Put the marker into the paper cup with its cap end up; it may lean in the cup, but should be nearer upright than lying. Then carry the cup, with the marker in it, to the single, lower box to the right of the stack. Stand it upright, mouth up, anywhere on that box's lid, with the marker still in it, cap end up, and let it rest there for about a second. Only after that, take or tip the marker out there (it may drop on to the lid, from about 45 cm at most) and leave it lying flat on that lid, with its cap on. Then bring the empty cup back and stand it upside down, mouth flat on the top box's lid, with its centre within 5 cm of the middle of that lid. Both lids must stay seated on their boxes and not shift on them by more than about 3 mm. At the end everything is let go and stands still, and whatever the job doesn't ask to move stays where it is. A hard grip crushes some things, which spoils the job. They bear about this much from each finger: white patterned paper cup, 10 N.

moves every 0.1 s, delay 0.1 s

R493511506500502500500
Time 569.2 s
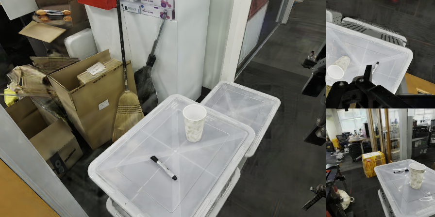C544 R552565307497599510464509407088e663477256

R485523513499503500500
R478533519499505500500
R482529518499504500500
R480531520499505499500
R478530522500505500500
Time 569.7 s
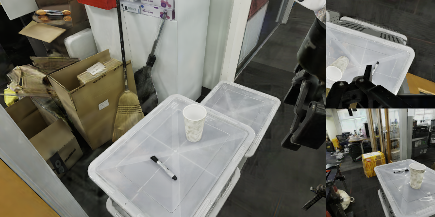C544 R548573310498600509462507408088e656475260

R474532525500506500500
R479523521500505500500
R477525522500505499500
R475526524500505499500
R472531526501506499500
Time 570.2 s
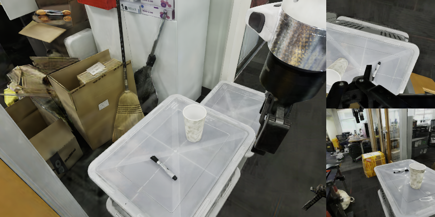C544 R542584316498600507457505410088e644473267

R477524522501505499500
R475527522500505500500
R473528524500505500500
R471532526500505500500
R477525522500504500500
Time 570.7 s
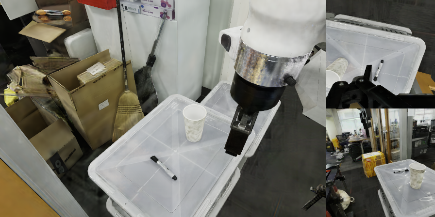C544 R534595322498600506452505412088e631473275

R476527523500505500500
R474529525500505500500
R472532527501506500500
R477526523501505500500
R476528523500505499500
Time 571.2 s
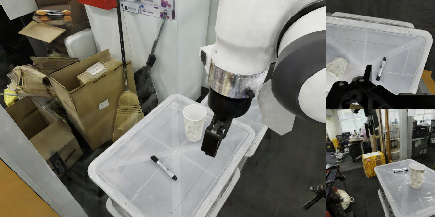C544 R527606328499600505448504415088e619476284

R474530524500505500500
R471533527500506500500
R476526523501504500500
R476529524500504500500
R474530525500505500500
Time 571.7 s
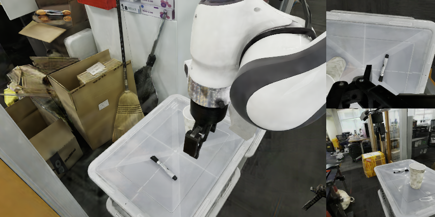C544 R520617334500600504443503418088e607482292

R471533528500506500500
R476527524501505500500
R475529524501505500500
R474531525501505500500
R471534527501505500500
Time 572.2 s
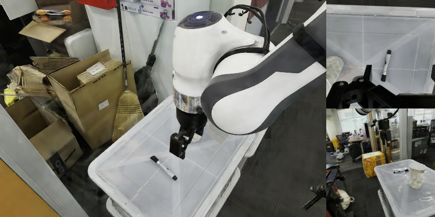C544 R514628341500600502439502421088e598490299

R476527523501504500500
R475530523501504500500
R473531524501505501500
R470535527501506501500
R475528522501505500500
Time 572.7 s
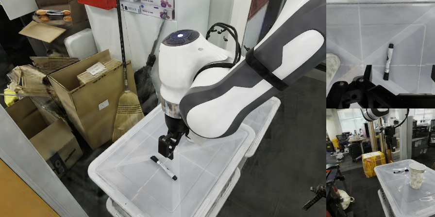C544 R507638347500600501435501424088e589499306

R475530523501505500500
R473531524500505500500
R472532525500505500500
R476527521500505500500
R479526518500505499500
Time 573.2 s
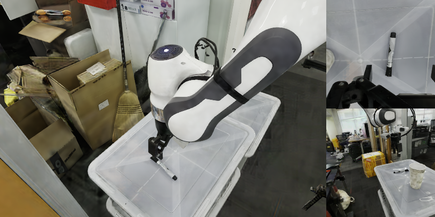C544 R499650354499600501432500427088e582511311

R481522516499504499500
R483518515499504499500
R485515513499504499500
R487512511499504499500
R489510510499503499500
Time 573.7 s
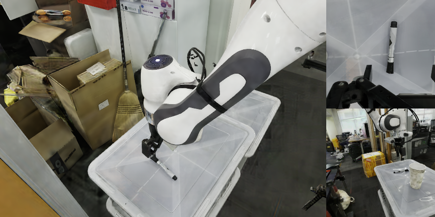C544 R494657358499600501430500429088e578521314

R491509509499503498500
R492508508499503498500
R493507508499503499500
R493507507499503499500
R494505506500503499500
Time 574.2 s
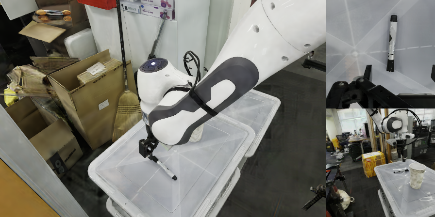C544 R491661361499600501429500430088e576526315

R496503505
R497501504
R498499503
R499499503
R499499502
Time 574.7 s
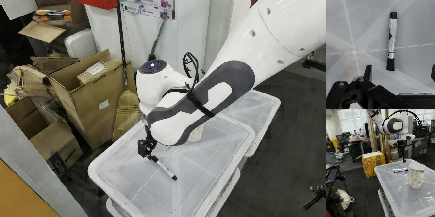C544 R490662361499600501428499431088e576528315

R499499502
hold
hold
hold
hold
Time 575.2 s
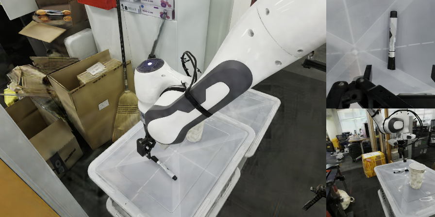C544 R490662362500600501427500432088e575528315

hold
hold
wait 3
R495512505499500500460
R490525512499500500460
R490525511500500500460
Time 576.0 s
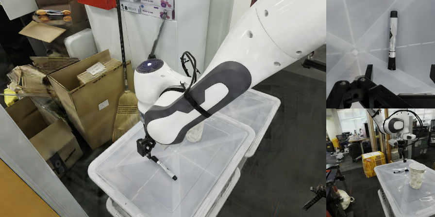C544 R490663362500600500427501432081e575530315

R488531514500499500460
R487534515500499500469
R486534516500499501479
R485535517500499501488
R487533515
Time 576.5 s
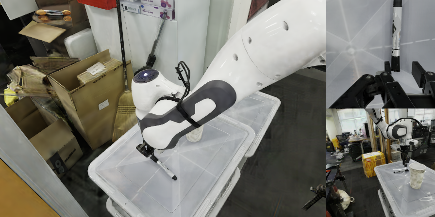C544 R487673366501600500426501433037e573542317

R488530513
R490526511
R492523509
R493516507
R495509505
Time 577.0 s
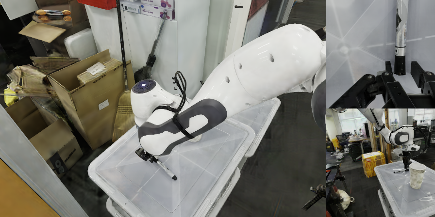C544 R485683369501600500425501434036e572555317

R496504504500497501464
R496500503500497501464
R497500502499498501467
R498500502499498501477
R499501502499498500482
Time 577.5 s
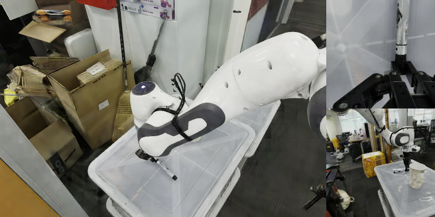C544 R484685370501600500426501433018e572559317

R500501502500499500482
R500501501500499500482
hold
hold
hold
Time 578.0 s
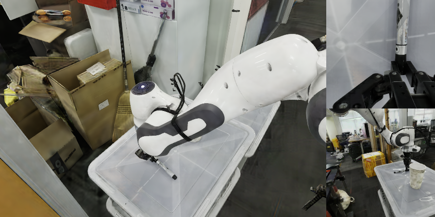C544 R483685370501600500427501432018e572559317

hold
R502479502500502500490
R503458504501503501490
R507440509502507501490
R514429511504511501490
R522428515506517501490
R529432517507522501490
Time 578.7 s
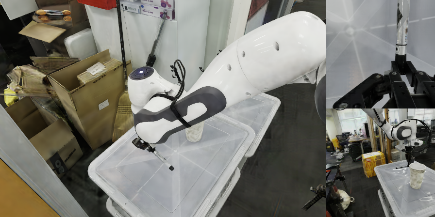C544 R482672375498600503423501436018e573550317

R534437518508525502490
R535441517509526502490
R535442516509526503490
R533442515509526503490
R533441515509526503490
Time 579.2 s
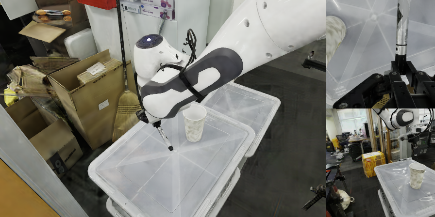C544 R489650387498599514409504460018e575530315

R532441516510526504490
R531441516510527504490
R531442516510527504490
R531443517509526504490
R532444517509526504490
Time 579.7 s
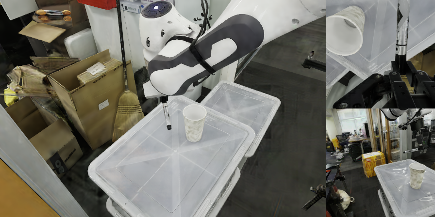C544 R497629398501596527401503490018e578517310

R527460508506519503490
R521476499503512501490
R516490492501507500490
R514497490501504499490
R513498490501503499490
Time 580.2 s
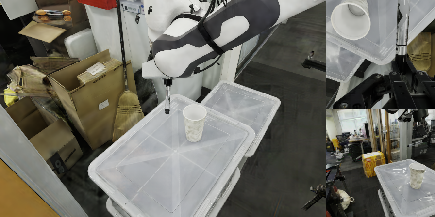C544 R501618403502595532400500507018e580511307

R512497492501503499490
R510496493
R508497494
R506499497
R503501499
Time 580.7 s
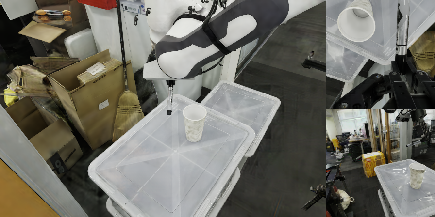C544 R503617401504594533401501510018e581508305

R500502501
R498503502
R497502502
R497501502
R497501502
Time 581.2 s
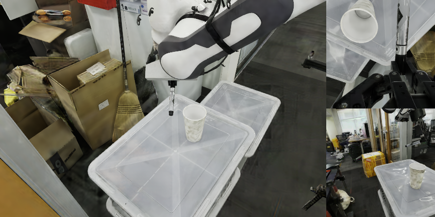C544 R505617401504594533401501510018e581507304

R498501502
R498501502
R498501501
R498501501
R506500504507503497490
R513498506514507494490
R520497507519510493490
R522498504521512492490
R524498504522512492490
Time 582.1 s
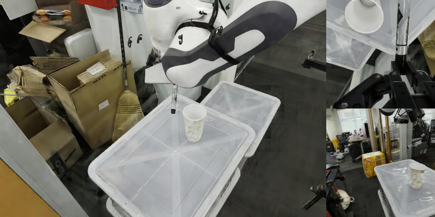C544 R508615403512589545402504517018e579508300

R526497506522513492490
R527497508523513492490
R528496509523513491490
R529495509523514490490
R529494509523514490490
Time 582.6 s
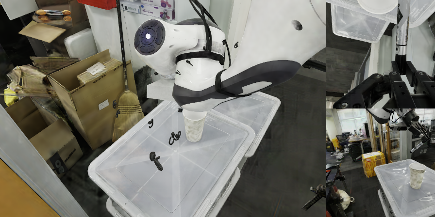C544 R517614405528571565406506534018e572512287

R528493509523514490490
R527493509524514490490
R525494509524513490490
R522496509523513489490
R517504507521511490490
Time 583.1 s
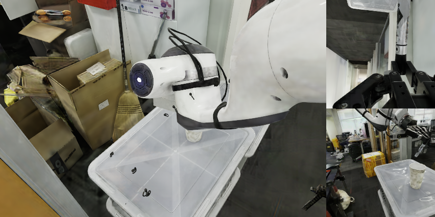C544 R528612407547547575414504551018e565523278

R512512505519510491490
R505525502515507493490
R501535499512506494490
R497542495507504496490
R494548492504503497490
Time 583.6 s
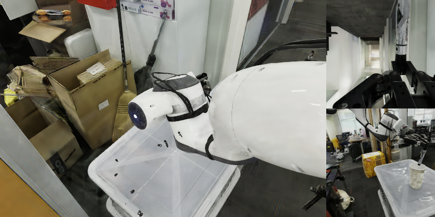C544 R532619407556528578419500559018e560539276

R494547492501503499490
R495545493499504500490
R496541495498504500490
R497537496498505500490
R498532497498505500490
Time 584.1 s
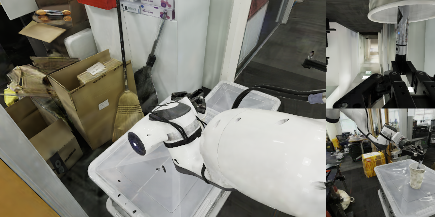C544 R529633404556524579418500558018e559551276

R499528497498504500490
R500525496498504500490
R501522496498504501490
R502520496497505501490e502508517
R502519496497505501490e502506518
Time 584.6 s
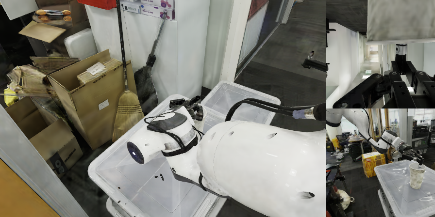C544 R527640403556523580418499558018e559557278

R502517497497505500490
R502515498498504500490
R502513499498503499490
R503510499499503499490
R503508499499503499490
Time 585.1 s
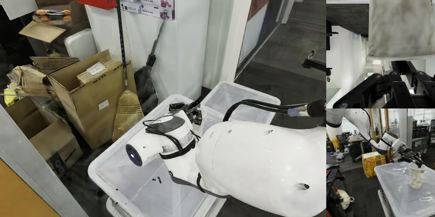C544 R527644402557525578419499559018e559559281

R503507499499503499490
R504506500498503499490
R504506500498503499490
R503505501
R502503501
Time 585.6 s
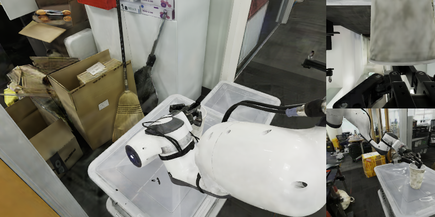C544 R528646402558525577420499560018e559560282

hold
hold
R500500498
hold
hold
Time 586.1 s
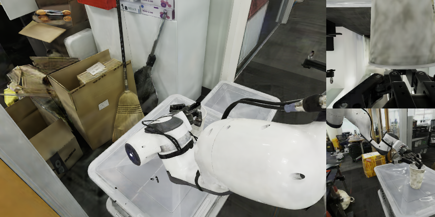C544 R528647402559525576421500561018e560560283

R500499499500499499527
R500499499500500500527
R500499499500500500527
R500499499500500500519
R500499499500500500510
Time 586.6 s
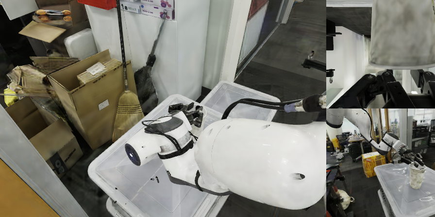C544 R528647402559525576421500561039e560560283

hold
hold
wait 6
R501490500494496503500
R500482499488492507500
R499479497483488508481
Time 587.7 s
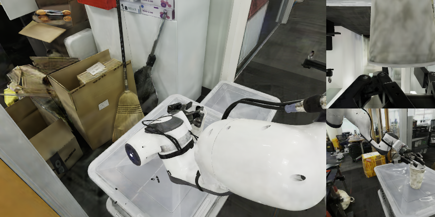C544 R527646402558526577420501559045e560558283

R500477493479487508481
R501483488477484505483
R501491485476482502493
R500498483477481500500
R499502481477480499500
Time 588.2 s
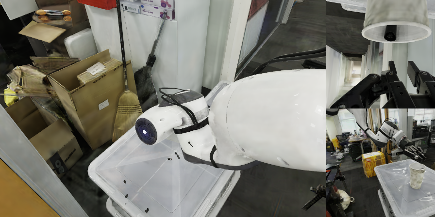C544 R524639404541545579410508542026e560539280

R496504481477480499500
R495504482477480499500
R493503485476480499500
R492501486476479500500
R491499487477479500500
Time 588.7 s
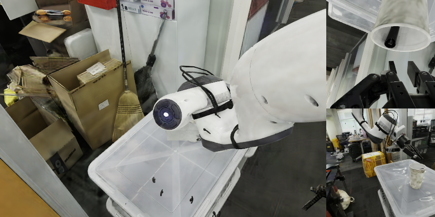C544 R523641401525562574403520515026e564526284

R491497487477479500500
R491496486478479500500
R490496486478478500500
R489495487479478500500
R489494488479478501500
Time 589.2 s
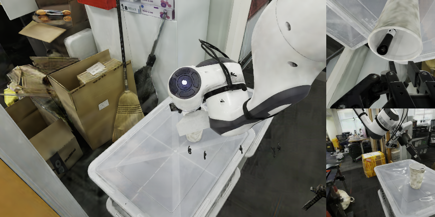C544 R520642398511579560404525485026e573516297

R489493488479479501500
R489492489479479501500
R490492489480479501500
R490492491481480500500
R493492494487487500500
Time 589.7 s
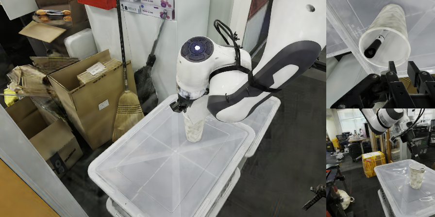C544 R517643395499592539414519453026e584509312

R494493497492493501500
R495494498496497501500
R496495497
R497495498
R498495500
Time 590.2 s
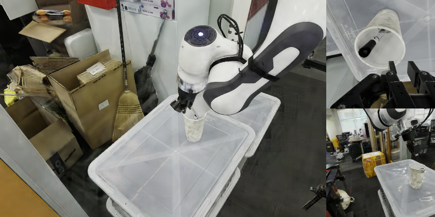C544 R516642393496595531419515443026e590508318

R499495502
R500495502
R501497502
hold
hold
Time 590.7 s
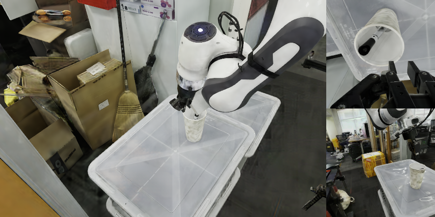C544 R515641394495595530419514444026e590508318

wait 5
R498509499505499503500
R496518499511498506500
R496525500513498508500
R496530498512498508500
R496530498508499506500
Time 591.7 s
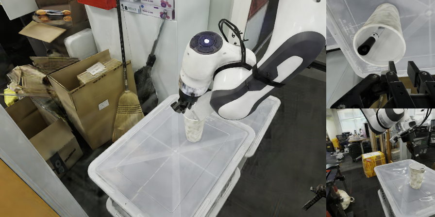C544 R515644394491592537419515444026e587509316

R496527501506499504500
R497524503504499503500
R496521505503499503500
R495517506503499503500
R493513506503499503500
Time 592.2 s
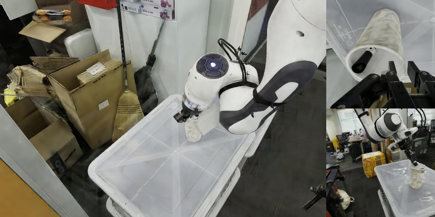C544 R517653393489591541419516444026e581515313

R492509505503499502500
R491506504503499502500
R491504504503499502500
R492503504503499502500
R492504503502499502481
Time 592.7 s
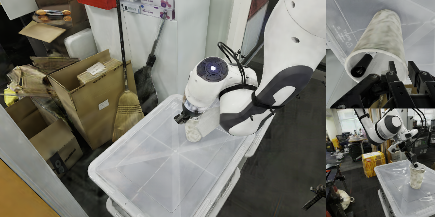C544 R517655393489590541419516444026e580517314

R493504503502500502481
R494504503502500502484
R495503502501500502493
R497502501
R499502501
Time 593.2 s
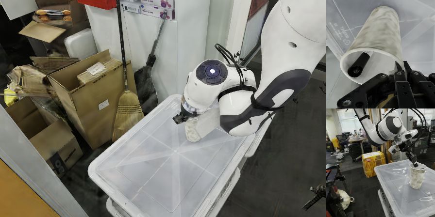C544 R515655394487589543419515444007e579518313

hold
hold
hold
R502501500
R502501500
R502501500
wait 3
R501491500
R501480499
R501470499
R501460498
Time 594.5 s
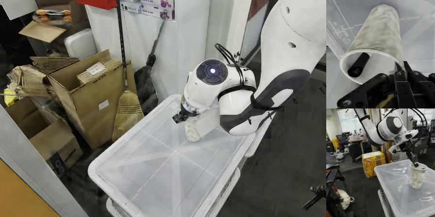C544 R515655395487589543418515444007e580518314

R501463496
R503470493
R505479490499499497500
R506485489499499497500
R504487491
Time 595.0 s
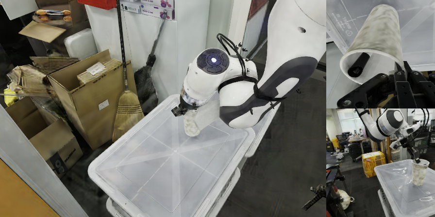C544 R514648396486589543418514445007e582514314

R502488495
R501491498
R500495500
hold
R499502501
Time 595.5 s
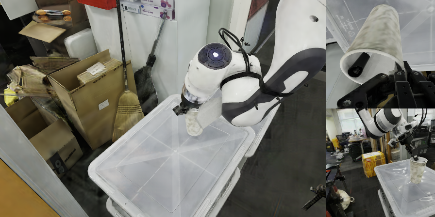C544 R515644394487589543419515444007e584510312

R498503502
R498503502
R498502502
R498502502
R498502502
R498502502
R498502502
R510502511500501500500
R522502519499502500500
R534501527498503499500
R530500523498503500500
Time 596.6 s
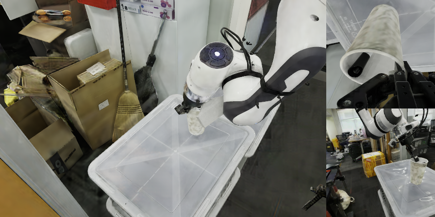C544 R518645396488590543418516445007e585510313

R532500521497503500500
R532499519497503500500
R535498519496503500500
R528497514497502501500
R530496514496502501500
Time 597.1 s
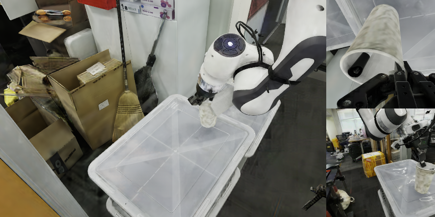C544 R531646407492590542416517449007e590510320

R532494515496503501500
R536493517496503501500
R529492513497503500500
R531492513497503500500
R532492514496503500500
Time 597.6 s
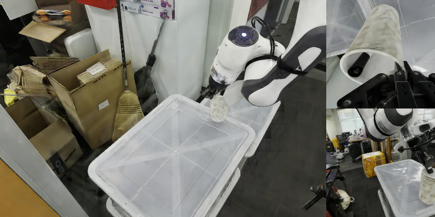C544 R543646416494591541414516451007e597510326

R536492516496504500500
R529492513496503500500
R531492515497503500500
R531493517497503500500
R534493520496504500500
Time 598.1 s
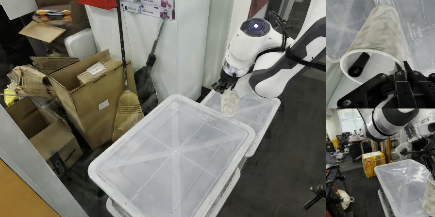C544 R555646423497592538412516454007e604510331

R526493516497503500500
R527497518497502501500
R528502518497502501500
R528506519497502501500e515506512
R529515520498501501500e513513515
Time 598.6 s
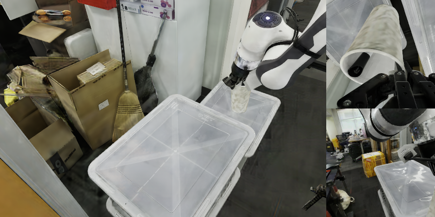C544 R568646429499593536411515457007e611510335

R528524521498499500500
R523527519
R520534518499498502500
R517538518500497503500
R514541517501496504500
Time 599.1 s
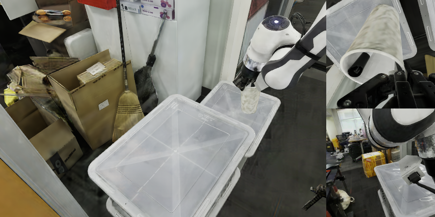C544 R580654434501594533412516456007e615516340

R513545516501495504500
R511547515502494504500
R510547514503494504500
R505534513503495504500
R505535512504494504500
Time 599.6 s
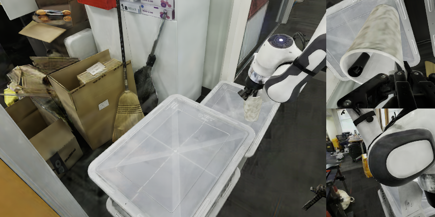C544 R587671436498595532414515452007e617528346

R505536511504493504500
R508541510505491504500
R506532509504493504500
R506535508505493505500
R506537507506492505500
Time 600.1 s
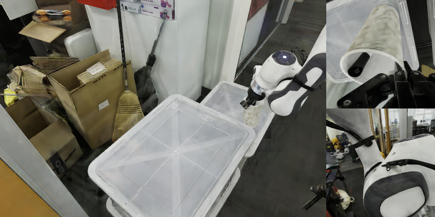C544 R590684436494594534417514445007e620540350

R506542506507490506500
R504534506506492505500
R505536505506491505500
R504537505506490505500
R504540504507488506500
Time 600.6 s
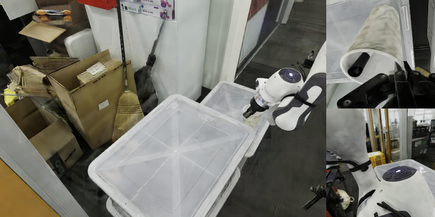C544 R593698435488592536423514438007e624553352

R504545503507486507500
R505547502507485508500
R504541505507487508500
R504537508507487507500
R503531509506487506500
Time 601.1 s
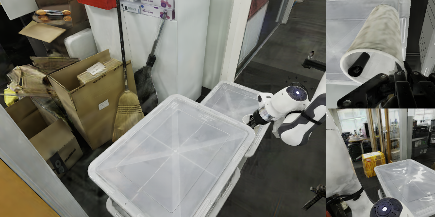C544 R596715431477591535435513425007e635571352

R502527510505488505500
R503521512505491504500
R505517512505492504500
R502516509504493503500
R498513505502492502500
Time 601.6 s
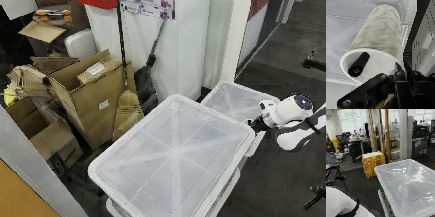C544 R598724432469588535446514417007e648585348

R495511502502492502500
R496510499501491502500
R497510497501491502500
R498510497501491502500e469497502
R498508499501492502500e470498501
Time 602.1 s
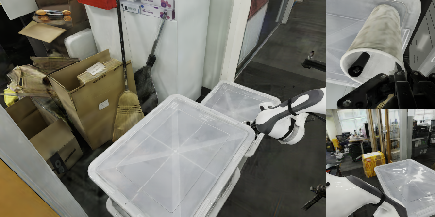C544 R598729432466588532452513413007e644587347

R497503503502494502500e476499500
R496500505503496501500e482500500
R498500506502497501500
R502500505
R505501504
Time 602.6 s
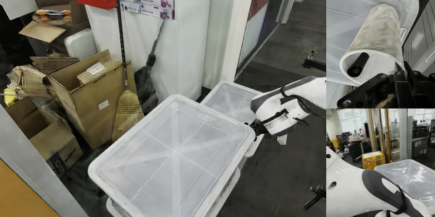C544 R596730431462587531458513410007e638586348

R506501504
R506501504
R504501503
R502501502
hold
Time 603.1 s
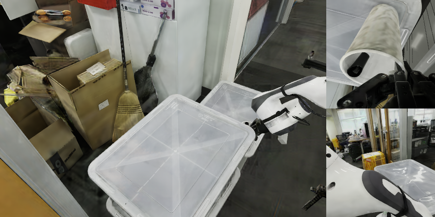C544 R598730432462587531458513410007e637586347

hold
R500501500500501500515
R501501500500501500515
R501501500500501500513
hold
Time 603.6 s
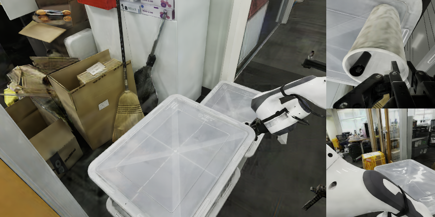C544 R598730432462587531457514411020e637586347

hold
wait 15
R497501499501500500500
R495502499502500500500
R495501500503498499500
R496500502503497498500
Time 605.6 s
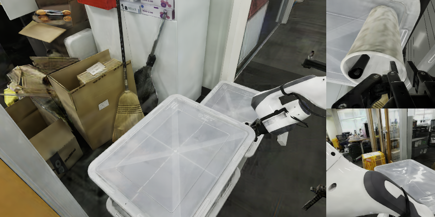C544 R597731431462587532454513412022e636587347

R498500503502496498500
R502501502501497499500
R503501501501497499484
R502501501501497499484
R501501501501497499487
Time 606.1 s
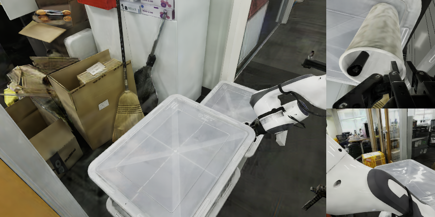C544 R597730432463587533455515412014e633587347

hold
R498500500
R498500499
R498500499
R498500499
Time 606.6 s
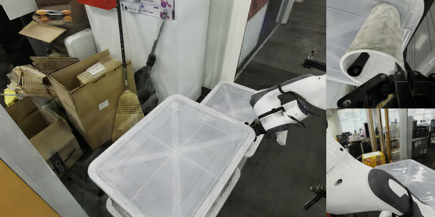C544 R597730432464587534457516411007e633587347

R498500499
R498500499
R499500499
hold
hold
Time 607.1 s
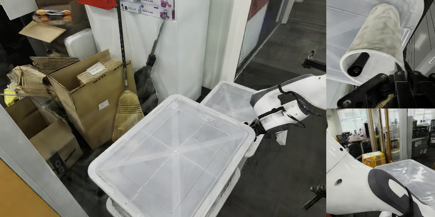C544 R597730432463587533457516411007e633587347

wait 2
R500491499
R500481499
R500472499
R501463499
R504467499
R505474498
R506482496
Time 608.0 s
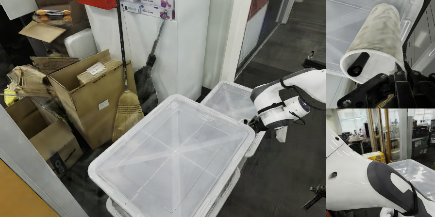C544 R595725433462586534457516411007e635582349

R506488495
R505490495
R506490496
R504491497
R502493497
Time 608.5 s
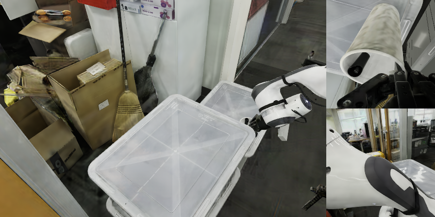C544 R596722433463587534457516411007e637579350

R500497496
R499500497
R499502498
R499502499
R500502501
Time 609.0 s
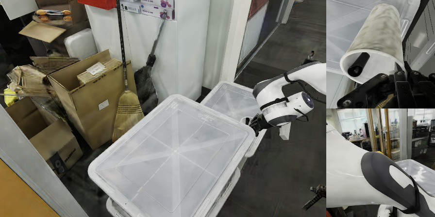C544 R597721431463587533457515411007e638577351

R500501502
R500501502
R500501502
R500501502
R500501502
R500501502
R498497508502496494500
R497492514505491488500
R495488519506486482500
R492484522507484478500
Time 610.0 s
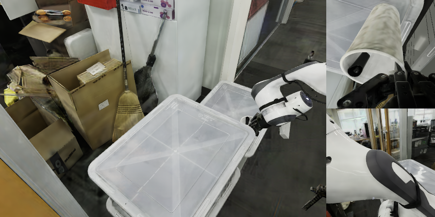C544 R597720433466588533463520409007e634576351

R490482523507485477500
R490481523507485477500
R492482522507485478500
R495484521507485478500
R496486521506485479500
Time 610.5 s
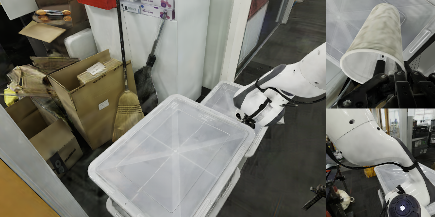C544 R594714441485591538490537408007e614573347

R496487520505485479500
R496488520505485479500
R495491520505485479500
R495493519506485479500
R494494519506485478500
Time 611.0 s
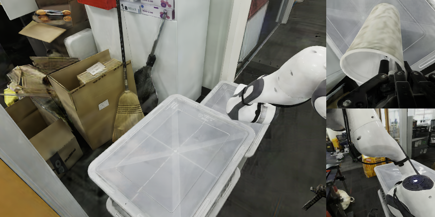C544 R593706449502589545520543412007e599574340

R494494520506485478500
R494494520506485478500e492527484
R498494521507485478500e498524488
R504493521506485479500
R513491522506486479500
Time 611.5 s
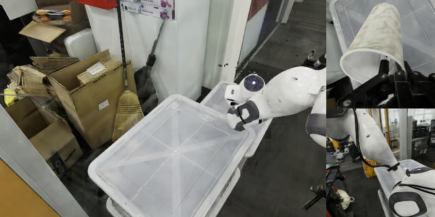C544 R591700457516582555550541424007e593580334

R518489523507486479500
R524487525507486479500
R530485525508486479500
R537485525508486481500
R541485524508487482500
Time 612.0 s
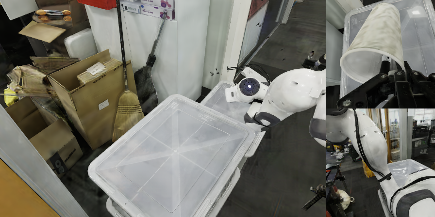C544 R598694465526571565574528439007e596581335

R535489519506490487500
R534488519506491487500
R532487520506490486500
R525488519506491489500
R528486522509492488500
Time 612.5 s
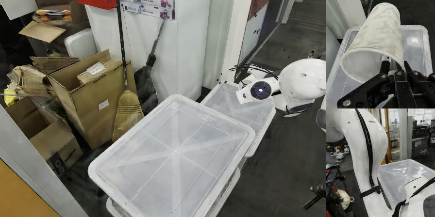C544 R613688472529561574587514453007e602579340

R530483524511491486500
R530480526515492484500
R528478528518492485500
R516484522514494490500
R511487519516495491500
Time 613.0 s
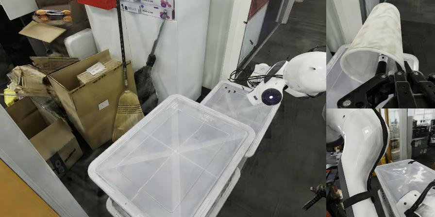C544 R626682478532546583593500464007e607579343

R511486519519496491500
R511485518523497490500
R511485517525497490500
R510484516526498490500
R511483517526498490500
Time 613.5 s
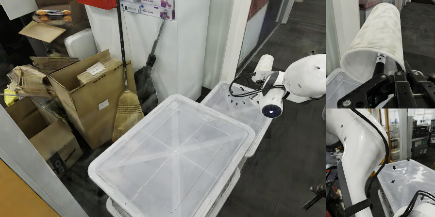C544 R631677482535520592594492466007e610582343

R509485515520499494500
R509483515513500498500e535515505
R509481514509501500500
R503484511506500500500
R495489506505499499500
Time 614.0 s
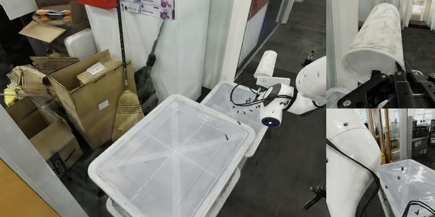C544 R635675485535503594594492466007e621586345

R494494503504499499500
R496495503504499499500
R498497502503499500500
R502499502
R503500501
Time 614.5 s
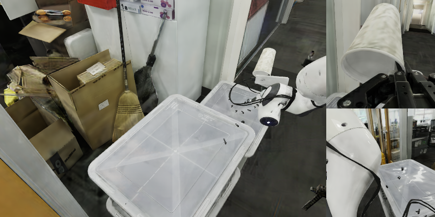C544 R633673486534500594594492466007e621586345

hold
hold
R498501500
hold
hold
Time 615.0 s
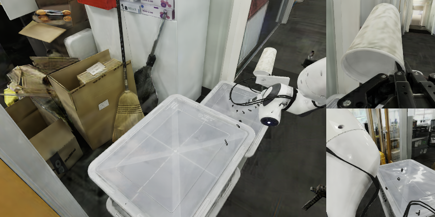C544 R634672487534499594594493466007e622587345

R500502499
R501502498
R501502499
hold
hold
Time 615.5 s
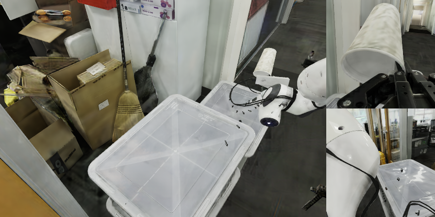C544 R634673486534499594594493466007e622587345

R500498501
R500497501
R484486487494500503500
R468474473487499506500
R458468464484499508500e449392512
R454465457482499509500e448384507
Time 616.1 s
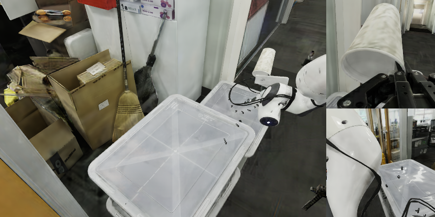C544 R630671486533501594594493467007e619582346

R460469448480500509500
R485487445481502507500
R494494443483503507500
R492491446486503507500
R484486448487502507500
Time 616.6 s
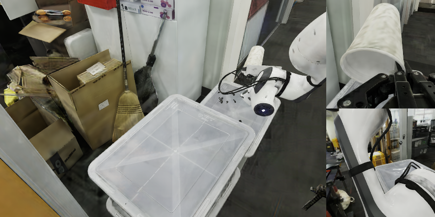C544 R614662476530519594596494471007e607556347

R486485458490502506500
R484484457491502506500
R483486455491503506500
R481487451491504506500
R487489458492504505500
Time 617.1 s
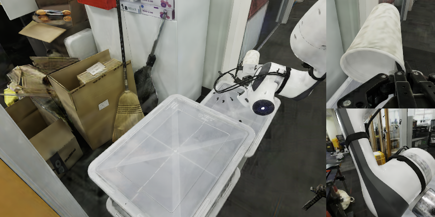C544 R604659465527529592596496473007e602543344

R486490457493503504500
R486492455493503503500
R484493452493504503500
R489493459494504503500
R487492458495504502500
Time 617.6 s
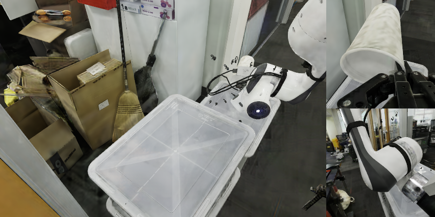C544 R594659453526536590596498473007e598535340

R487492457496503501500
R485493453496503501500
R490492459497504500500
R489491459497504500500
R489491458498504500500
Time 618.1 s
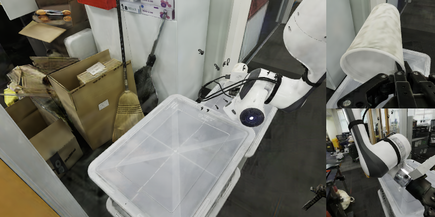C544 R583659441524540588596500474007e594530335

R486491455497504500500
R491491461498503499500
R490490460498503499500
R490491459498503500500
R487491456497504500500
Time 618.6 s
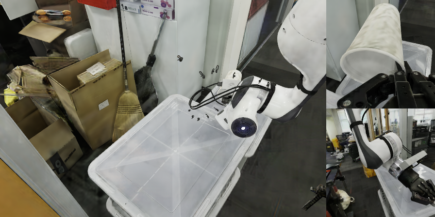C544 R573660429524543587597500474007e590527331

R492491463498504499500
R491490462498504499500
R490491461498503499500
R487491457497503500500
R492491463498503499500
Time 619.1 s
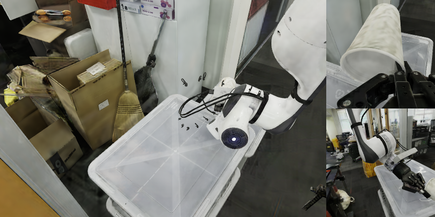C544 R564661417523546586596501474007e587524327

R492490463498503499500e490484479
R491491462498503499500
R487492458498503499500
R492491464498503499500
R491491464498503499500
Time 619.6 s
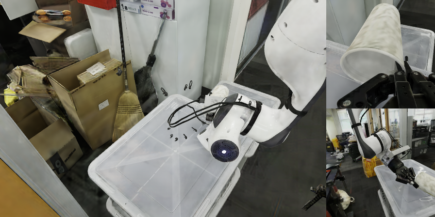C544 R554661405522548585597501474007e583523321

R491492463498504499500
R489492460498504499500
R493492466499503499500
R491492466499503499500
R490492465498503499500
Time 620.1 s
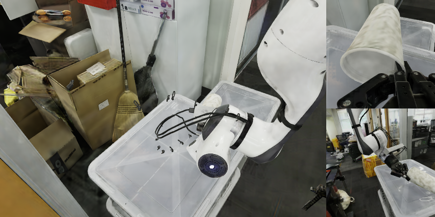C544 R544662392522551583596502474007e580522317

R487493462498503499500
R491492468499503499500
R489492468499503499500
R487494467499503499500
R483495464498503499500
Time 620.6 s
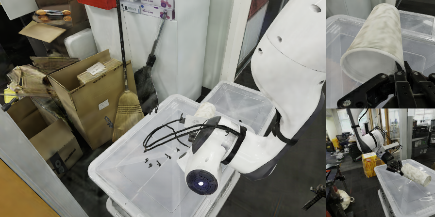C544 R536662380521553582596502474007e577522313

R488495471499503499500
R487500471499503499500
R487506470499503499500
R487511469499503499500
R489520471500503498500
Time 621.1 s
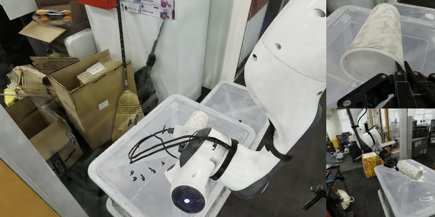C544 R526661368520556581596503474007e574523309

R492526475500503498500
R495528480501503497500
R498527485501503498500
R501519491501504498500
R503516494501504499500
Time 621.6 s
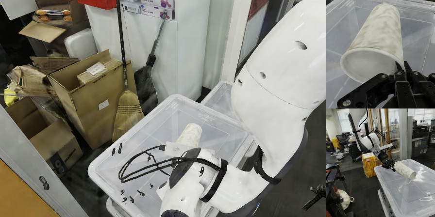C544 R521669360520556580597502475007e570529306

R504514496501504499500
R505513496501504499500
R506512495501504499500
R506512494501503499500e492511489
R506511494502503499500e492511489
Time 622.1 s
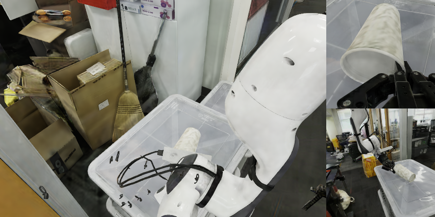C544 R519674359520557580597502474007e568534306

R505511495502503499500
R506509497502503499500
R507506499502503499500
R508504500502503499500
R508502501502503499500
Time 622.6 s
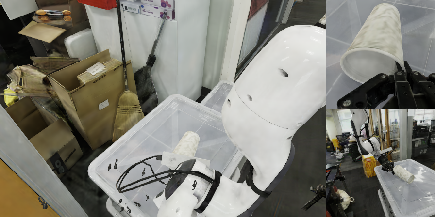C544 R519677357520557579597502474007e567537305

R508501501502503499500
R509501500502503499500
R509501500502503499500
R507500499502503499500
R504500499
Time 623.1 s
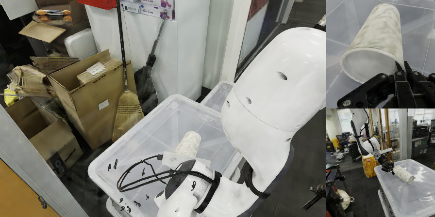C544 R520677357522556580596501472007e567537304

hold
hold
hold
hold
R501500501500500501519
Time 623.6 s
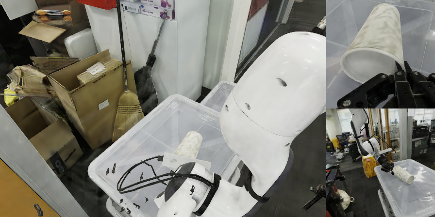C544 R520677357524555580596501471007e566538303

R501500500500500500519
R500500500500500500517
R500500500499499500508
hold
hold
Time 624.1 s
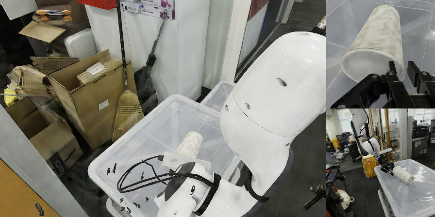C544 R521677357524555580596501471026e566537303

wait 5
R496494491
R492488482
R491479479495500502540
R492469480492501503540
R498459488486502505540
R504453495480503506540
R509456505476503507540
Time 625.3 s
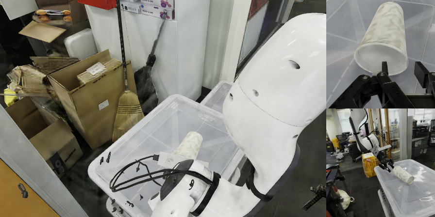C544 R516671351520562576596504471051e569531304

R513461510474503507533
R515474514474502507525
R515486515474502507516
R513496516474501508507
R511501516474501508500
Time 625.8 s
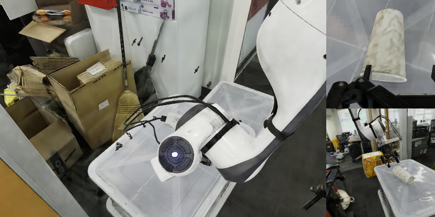C544 R518662359514584552594505466089e583516317

R508503517475501508500
R505503518475502508500
R502505518475502509500
R499508519474501510500
R497511521474501510500
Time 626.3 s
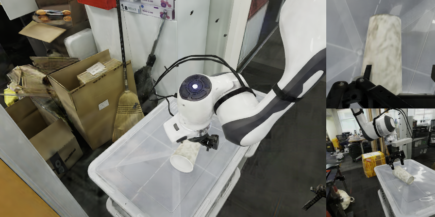C544 R523662368506597523593503462088e598516331

R495513523474501511500
R493514524474501511500
R493514524474501511500
R491512515481501508500
R490512513482501507500
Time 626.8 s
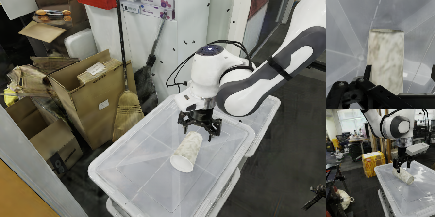C544 R525664378494600494591503459088e613526344

R490511510482500506500
R490509509482500506500
R491507508486500505500e502529508
R492507507488500504500e500527506
R493506505489499503500
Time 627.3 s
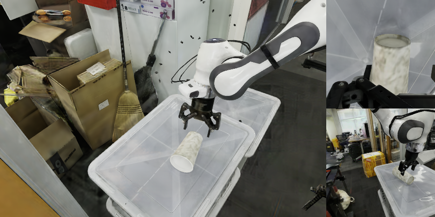C544 R525666383487597477590502457088e619536349

R493504504489499503500
R494504505489500504500
R495504505488500504500
R496505505488500505500
R495504503491499504500
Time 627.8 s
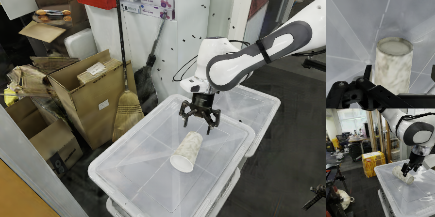C544 R525667386484594468590500456088e620542351

R494504500493499503500
R493503497495499502500
R493501495495499501500
R494501494496499501500
R494500495496499501500
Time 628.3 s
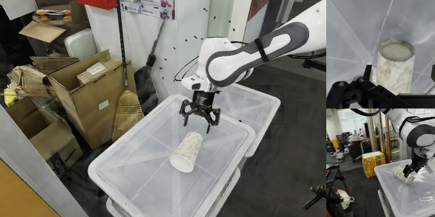C544 R525668388482592464590500456088e621546351

R495501496497499501500
R496502498
R498502499
hold
hold
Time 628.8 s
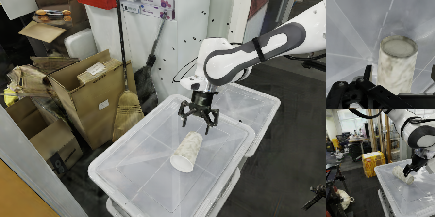C544 R524668386481590461590500456088e620548351

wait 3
R499511495502500499500
R497520491503500498500
R496526489504500498500
R495525491505500498500
R496523494504501499500
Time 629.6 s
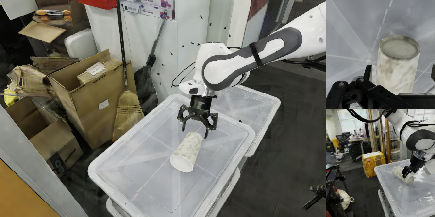C544 R523672383483590461591499458088e618549351

R497520498504502499500
R498517501504502499500
R499516502504502499500
R498515503504502499500
R497515503505502499500
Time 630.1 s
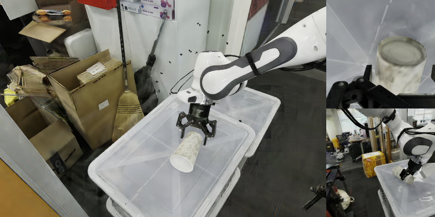C544 R522678380483590461591499458088e616552351

R497515503505502499500
R497514502504502499500
R497511503504502499500
R498508505504503499500
R498507506504503499500
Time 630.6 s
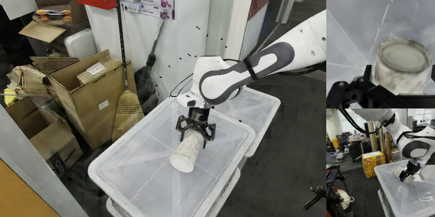C544 R522681379483591461591499459088e615554350

R499506506504503499500
R499505505504502499500
R499505505504502499500
R499505503503502499500
R499503501
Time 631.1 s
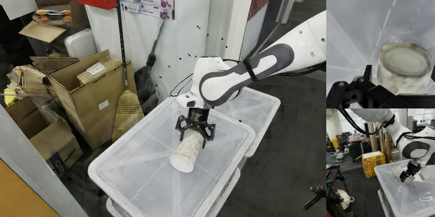C544 R521682380483592463590499457088e615555350

hold
hold
hold
hold
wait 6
R501499500500500500482
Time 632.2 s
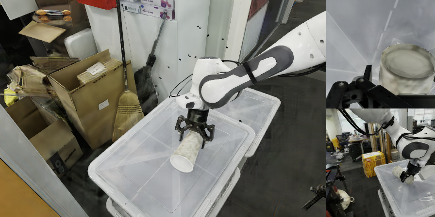C544 R521682381483592465590499456088e615555350

R501499500500500500482
R501499500500500500485
R501499500500500500494
hold
hold
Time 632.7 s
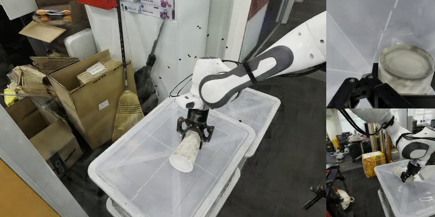C544 R521682381483592465590500456071e615554350

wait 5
R501489499
R501479499
R500470499
R499463499
R499471498
R500480496
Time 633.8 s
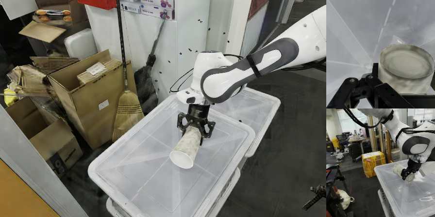C544 R521676382483593466590500456071e616550350

R501490494
R500495493
R499496494
R498496496
R497495497
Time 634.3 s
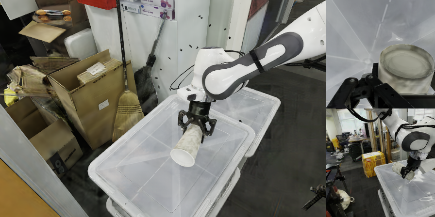C544 R522673381484593466590500456071e617547351

R498496498
R499497499
hold
hold
hold
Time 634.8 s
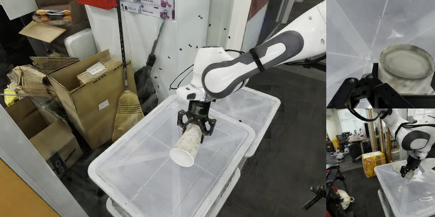C544 R521672380483592465590500456071e618547351

hold
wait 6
R496493500508498498500
R493484500516497495500
R491477501523497492500
R493472500528497490500
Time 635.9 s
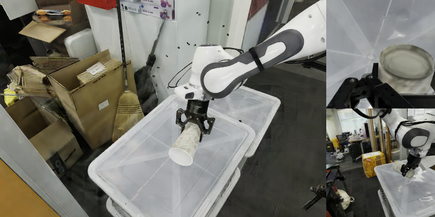C544 R519670381485594470590501457071e616544349

R496469501530497490500
R499468501530498490500
R502469502530498490500
R503470502530498491500
R502473502529498492500
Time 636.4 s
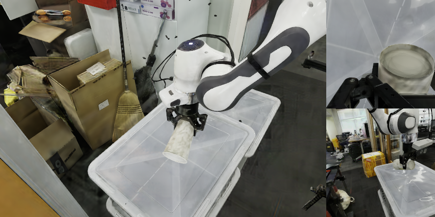C544 R514660381499600503592502462071e604528340

R501476501529498492500
R500480500528497493500
R499484499528497493500
R500488499527497492500
R500491499527497492500
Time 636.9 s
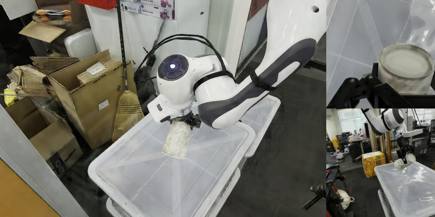C544 R512652383510592537594504466071e592518327

R499494499527497492500
R499497500527497492500e468505465
R497499501527497492500e467511465
R494501501527496492500
R491504502527496493500
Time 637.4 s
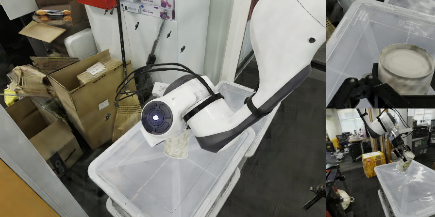C544 R511647383519573566595502470071e580518314

R489508502527495493500
R489513504526495493500
R489516504524495493500
R490524504520496495500
R491528505515496496500
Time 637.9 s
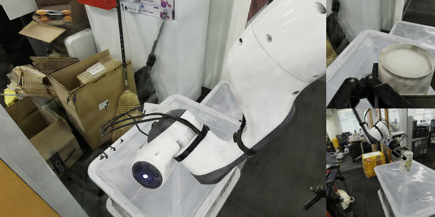C544 R509645382523545586597500474071e571525304

R492527505510497498500
R494527506506497500500
R495525506503498501500
R496523505502498501500
R497523503502498501500
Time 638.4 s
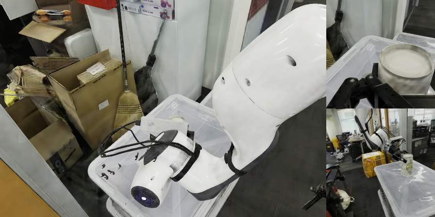C544 R508650383524536590597500475071e566535301

R497523502502497501500
R498524501501497501500
R498523501501497500500
R498520501
R498518501501497501500
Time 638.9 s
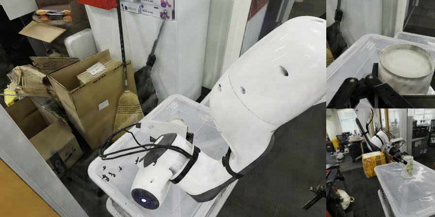C544 R507653383524535590597500475071e566538301

R498516501501497501500
R498514501501497501500
R498514500501497500500
R499514500
R499514500
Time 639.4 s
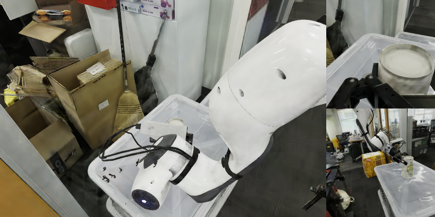C544 R507655383523535591597500475071e565539301

R499511500
R498506500
R498501500
R498498500
R499498500
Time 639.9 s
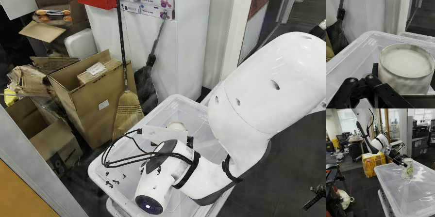C544 R507658383522534592597500477071e565542301

hold
hold
hold
R501499499499500500518
R501499499499500500518
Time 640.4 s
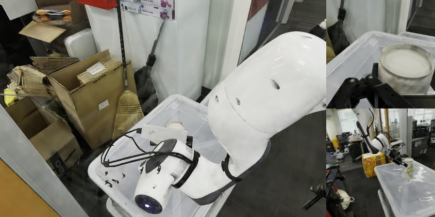C544 R506658383521534592597500477071e565542301

R502499499500500500516
R502499499500500500507
R502499500
R502499499
R502499499
R502499499
R501499499
hold
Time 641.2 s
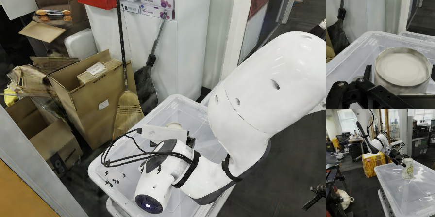C544 R507658383521534592597500477089e565542301

hold
R500481497497501501500
R500464495495501502500
R503450495492502502500
R508443495489503502500
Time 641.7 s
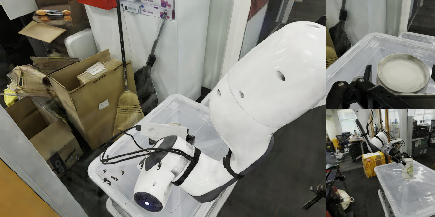C544 R506653383520535591597502478089e566537301

R519444500484504502500
R528448505480504503500
R538452512477504503500
R545454516475504504500
R548455517473503504500
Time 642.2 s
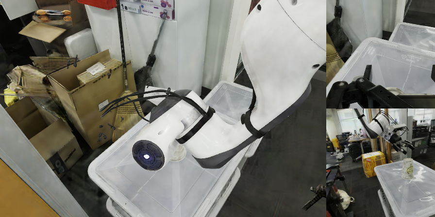C544 R511633386521552583596504473089e577515305

R548455517473503505500
R546454516473503505500
R543454515474502506500
R528467508482500504500
R515481501489499502500
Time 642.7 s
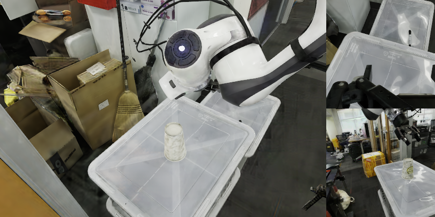C544 R528616395521577561594502466089e597496310

R503495494494498500500
R496504491496498499500
R494505494496498499500
R495502499497499499500
R496501502
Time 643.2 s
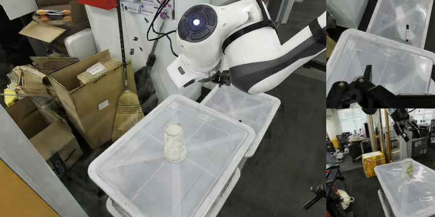C544 R531613394519580556594501466089e603492309

R497500505
R497500506
R497500505
R498502503
R498503501
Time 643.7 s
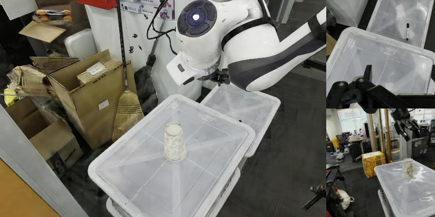C544 R531613395518581555594501467089e603492310

R499503500
hold
hold
hold
hold
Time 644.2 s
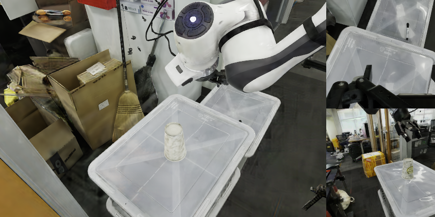C544 R530614395519581555594500467089e602493311

hold
hold
hold
hold
hold
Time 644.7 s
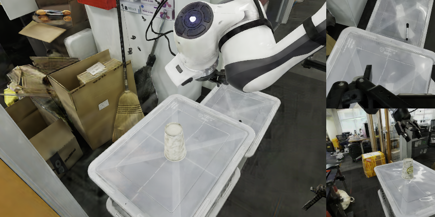C544 R530613395519581555594500467089e602493311

hold
hold
hold
hold
hold
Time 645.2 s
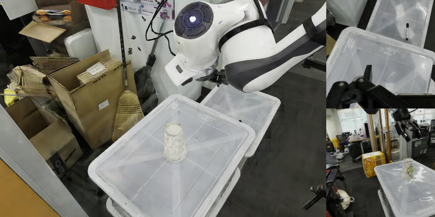C544 R530613395519581555594500467089e602493311

hold
hold
hold
hold
hold
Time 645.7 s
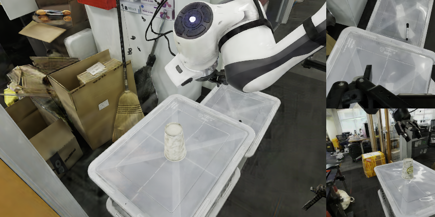C544 R530613395519581555594500467089e602493311

done
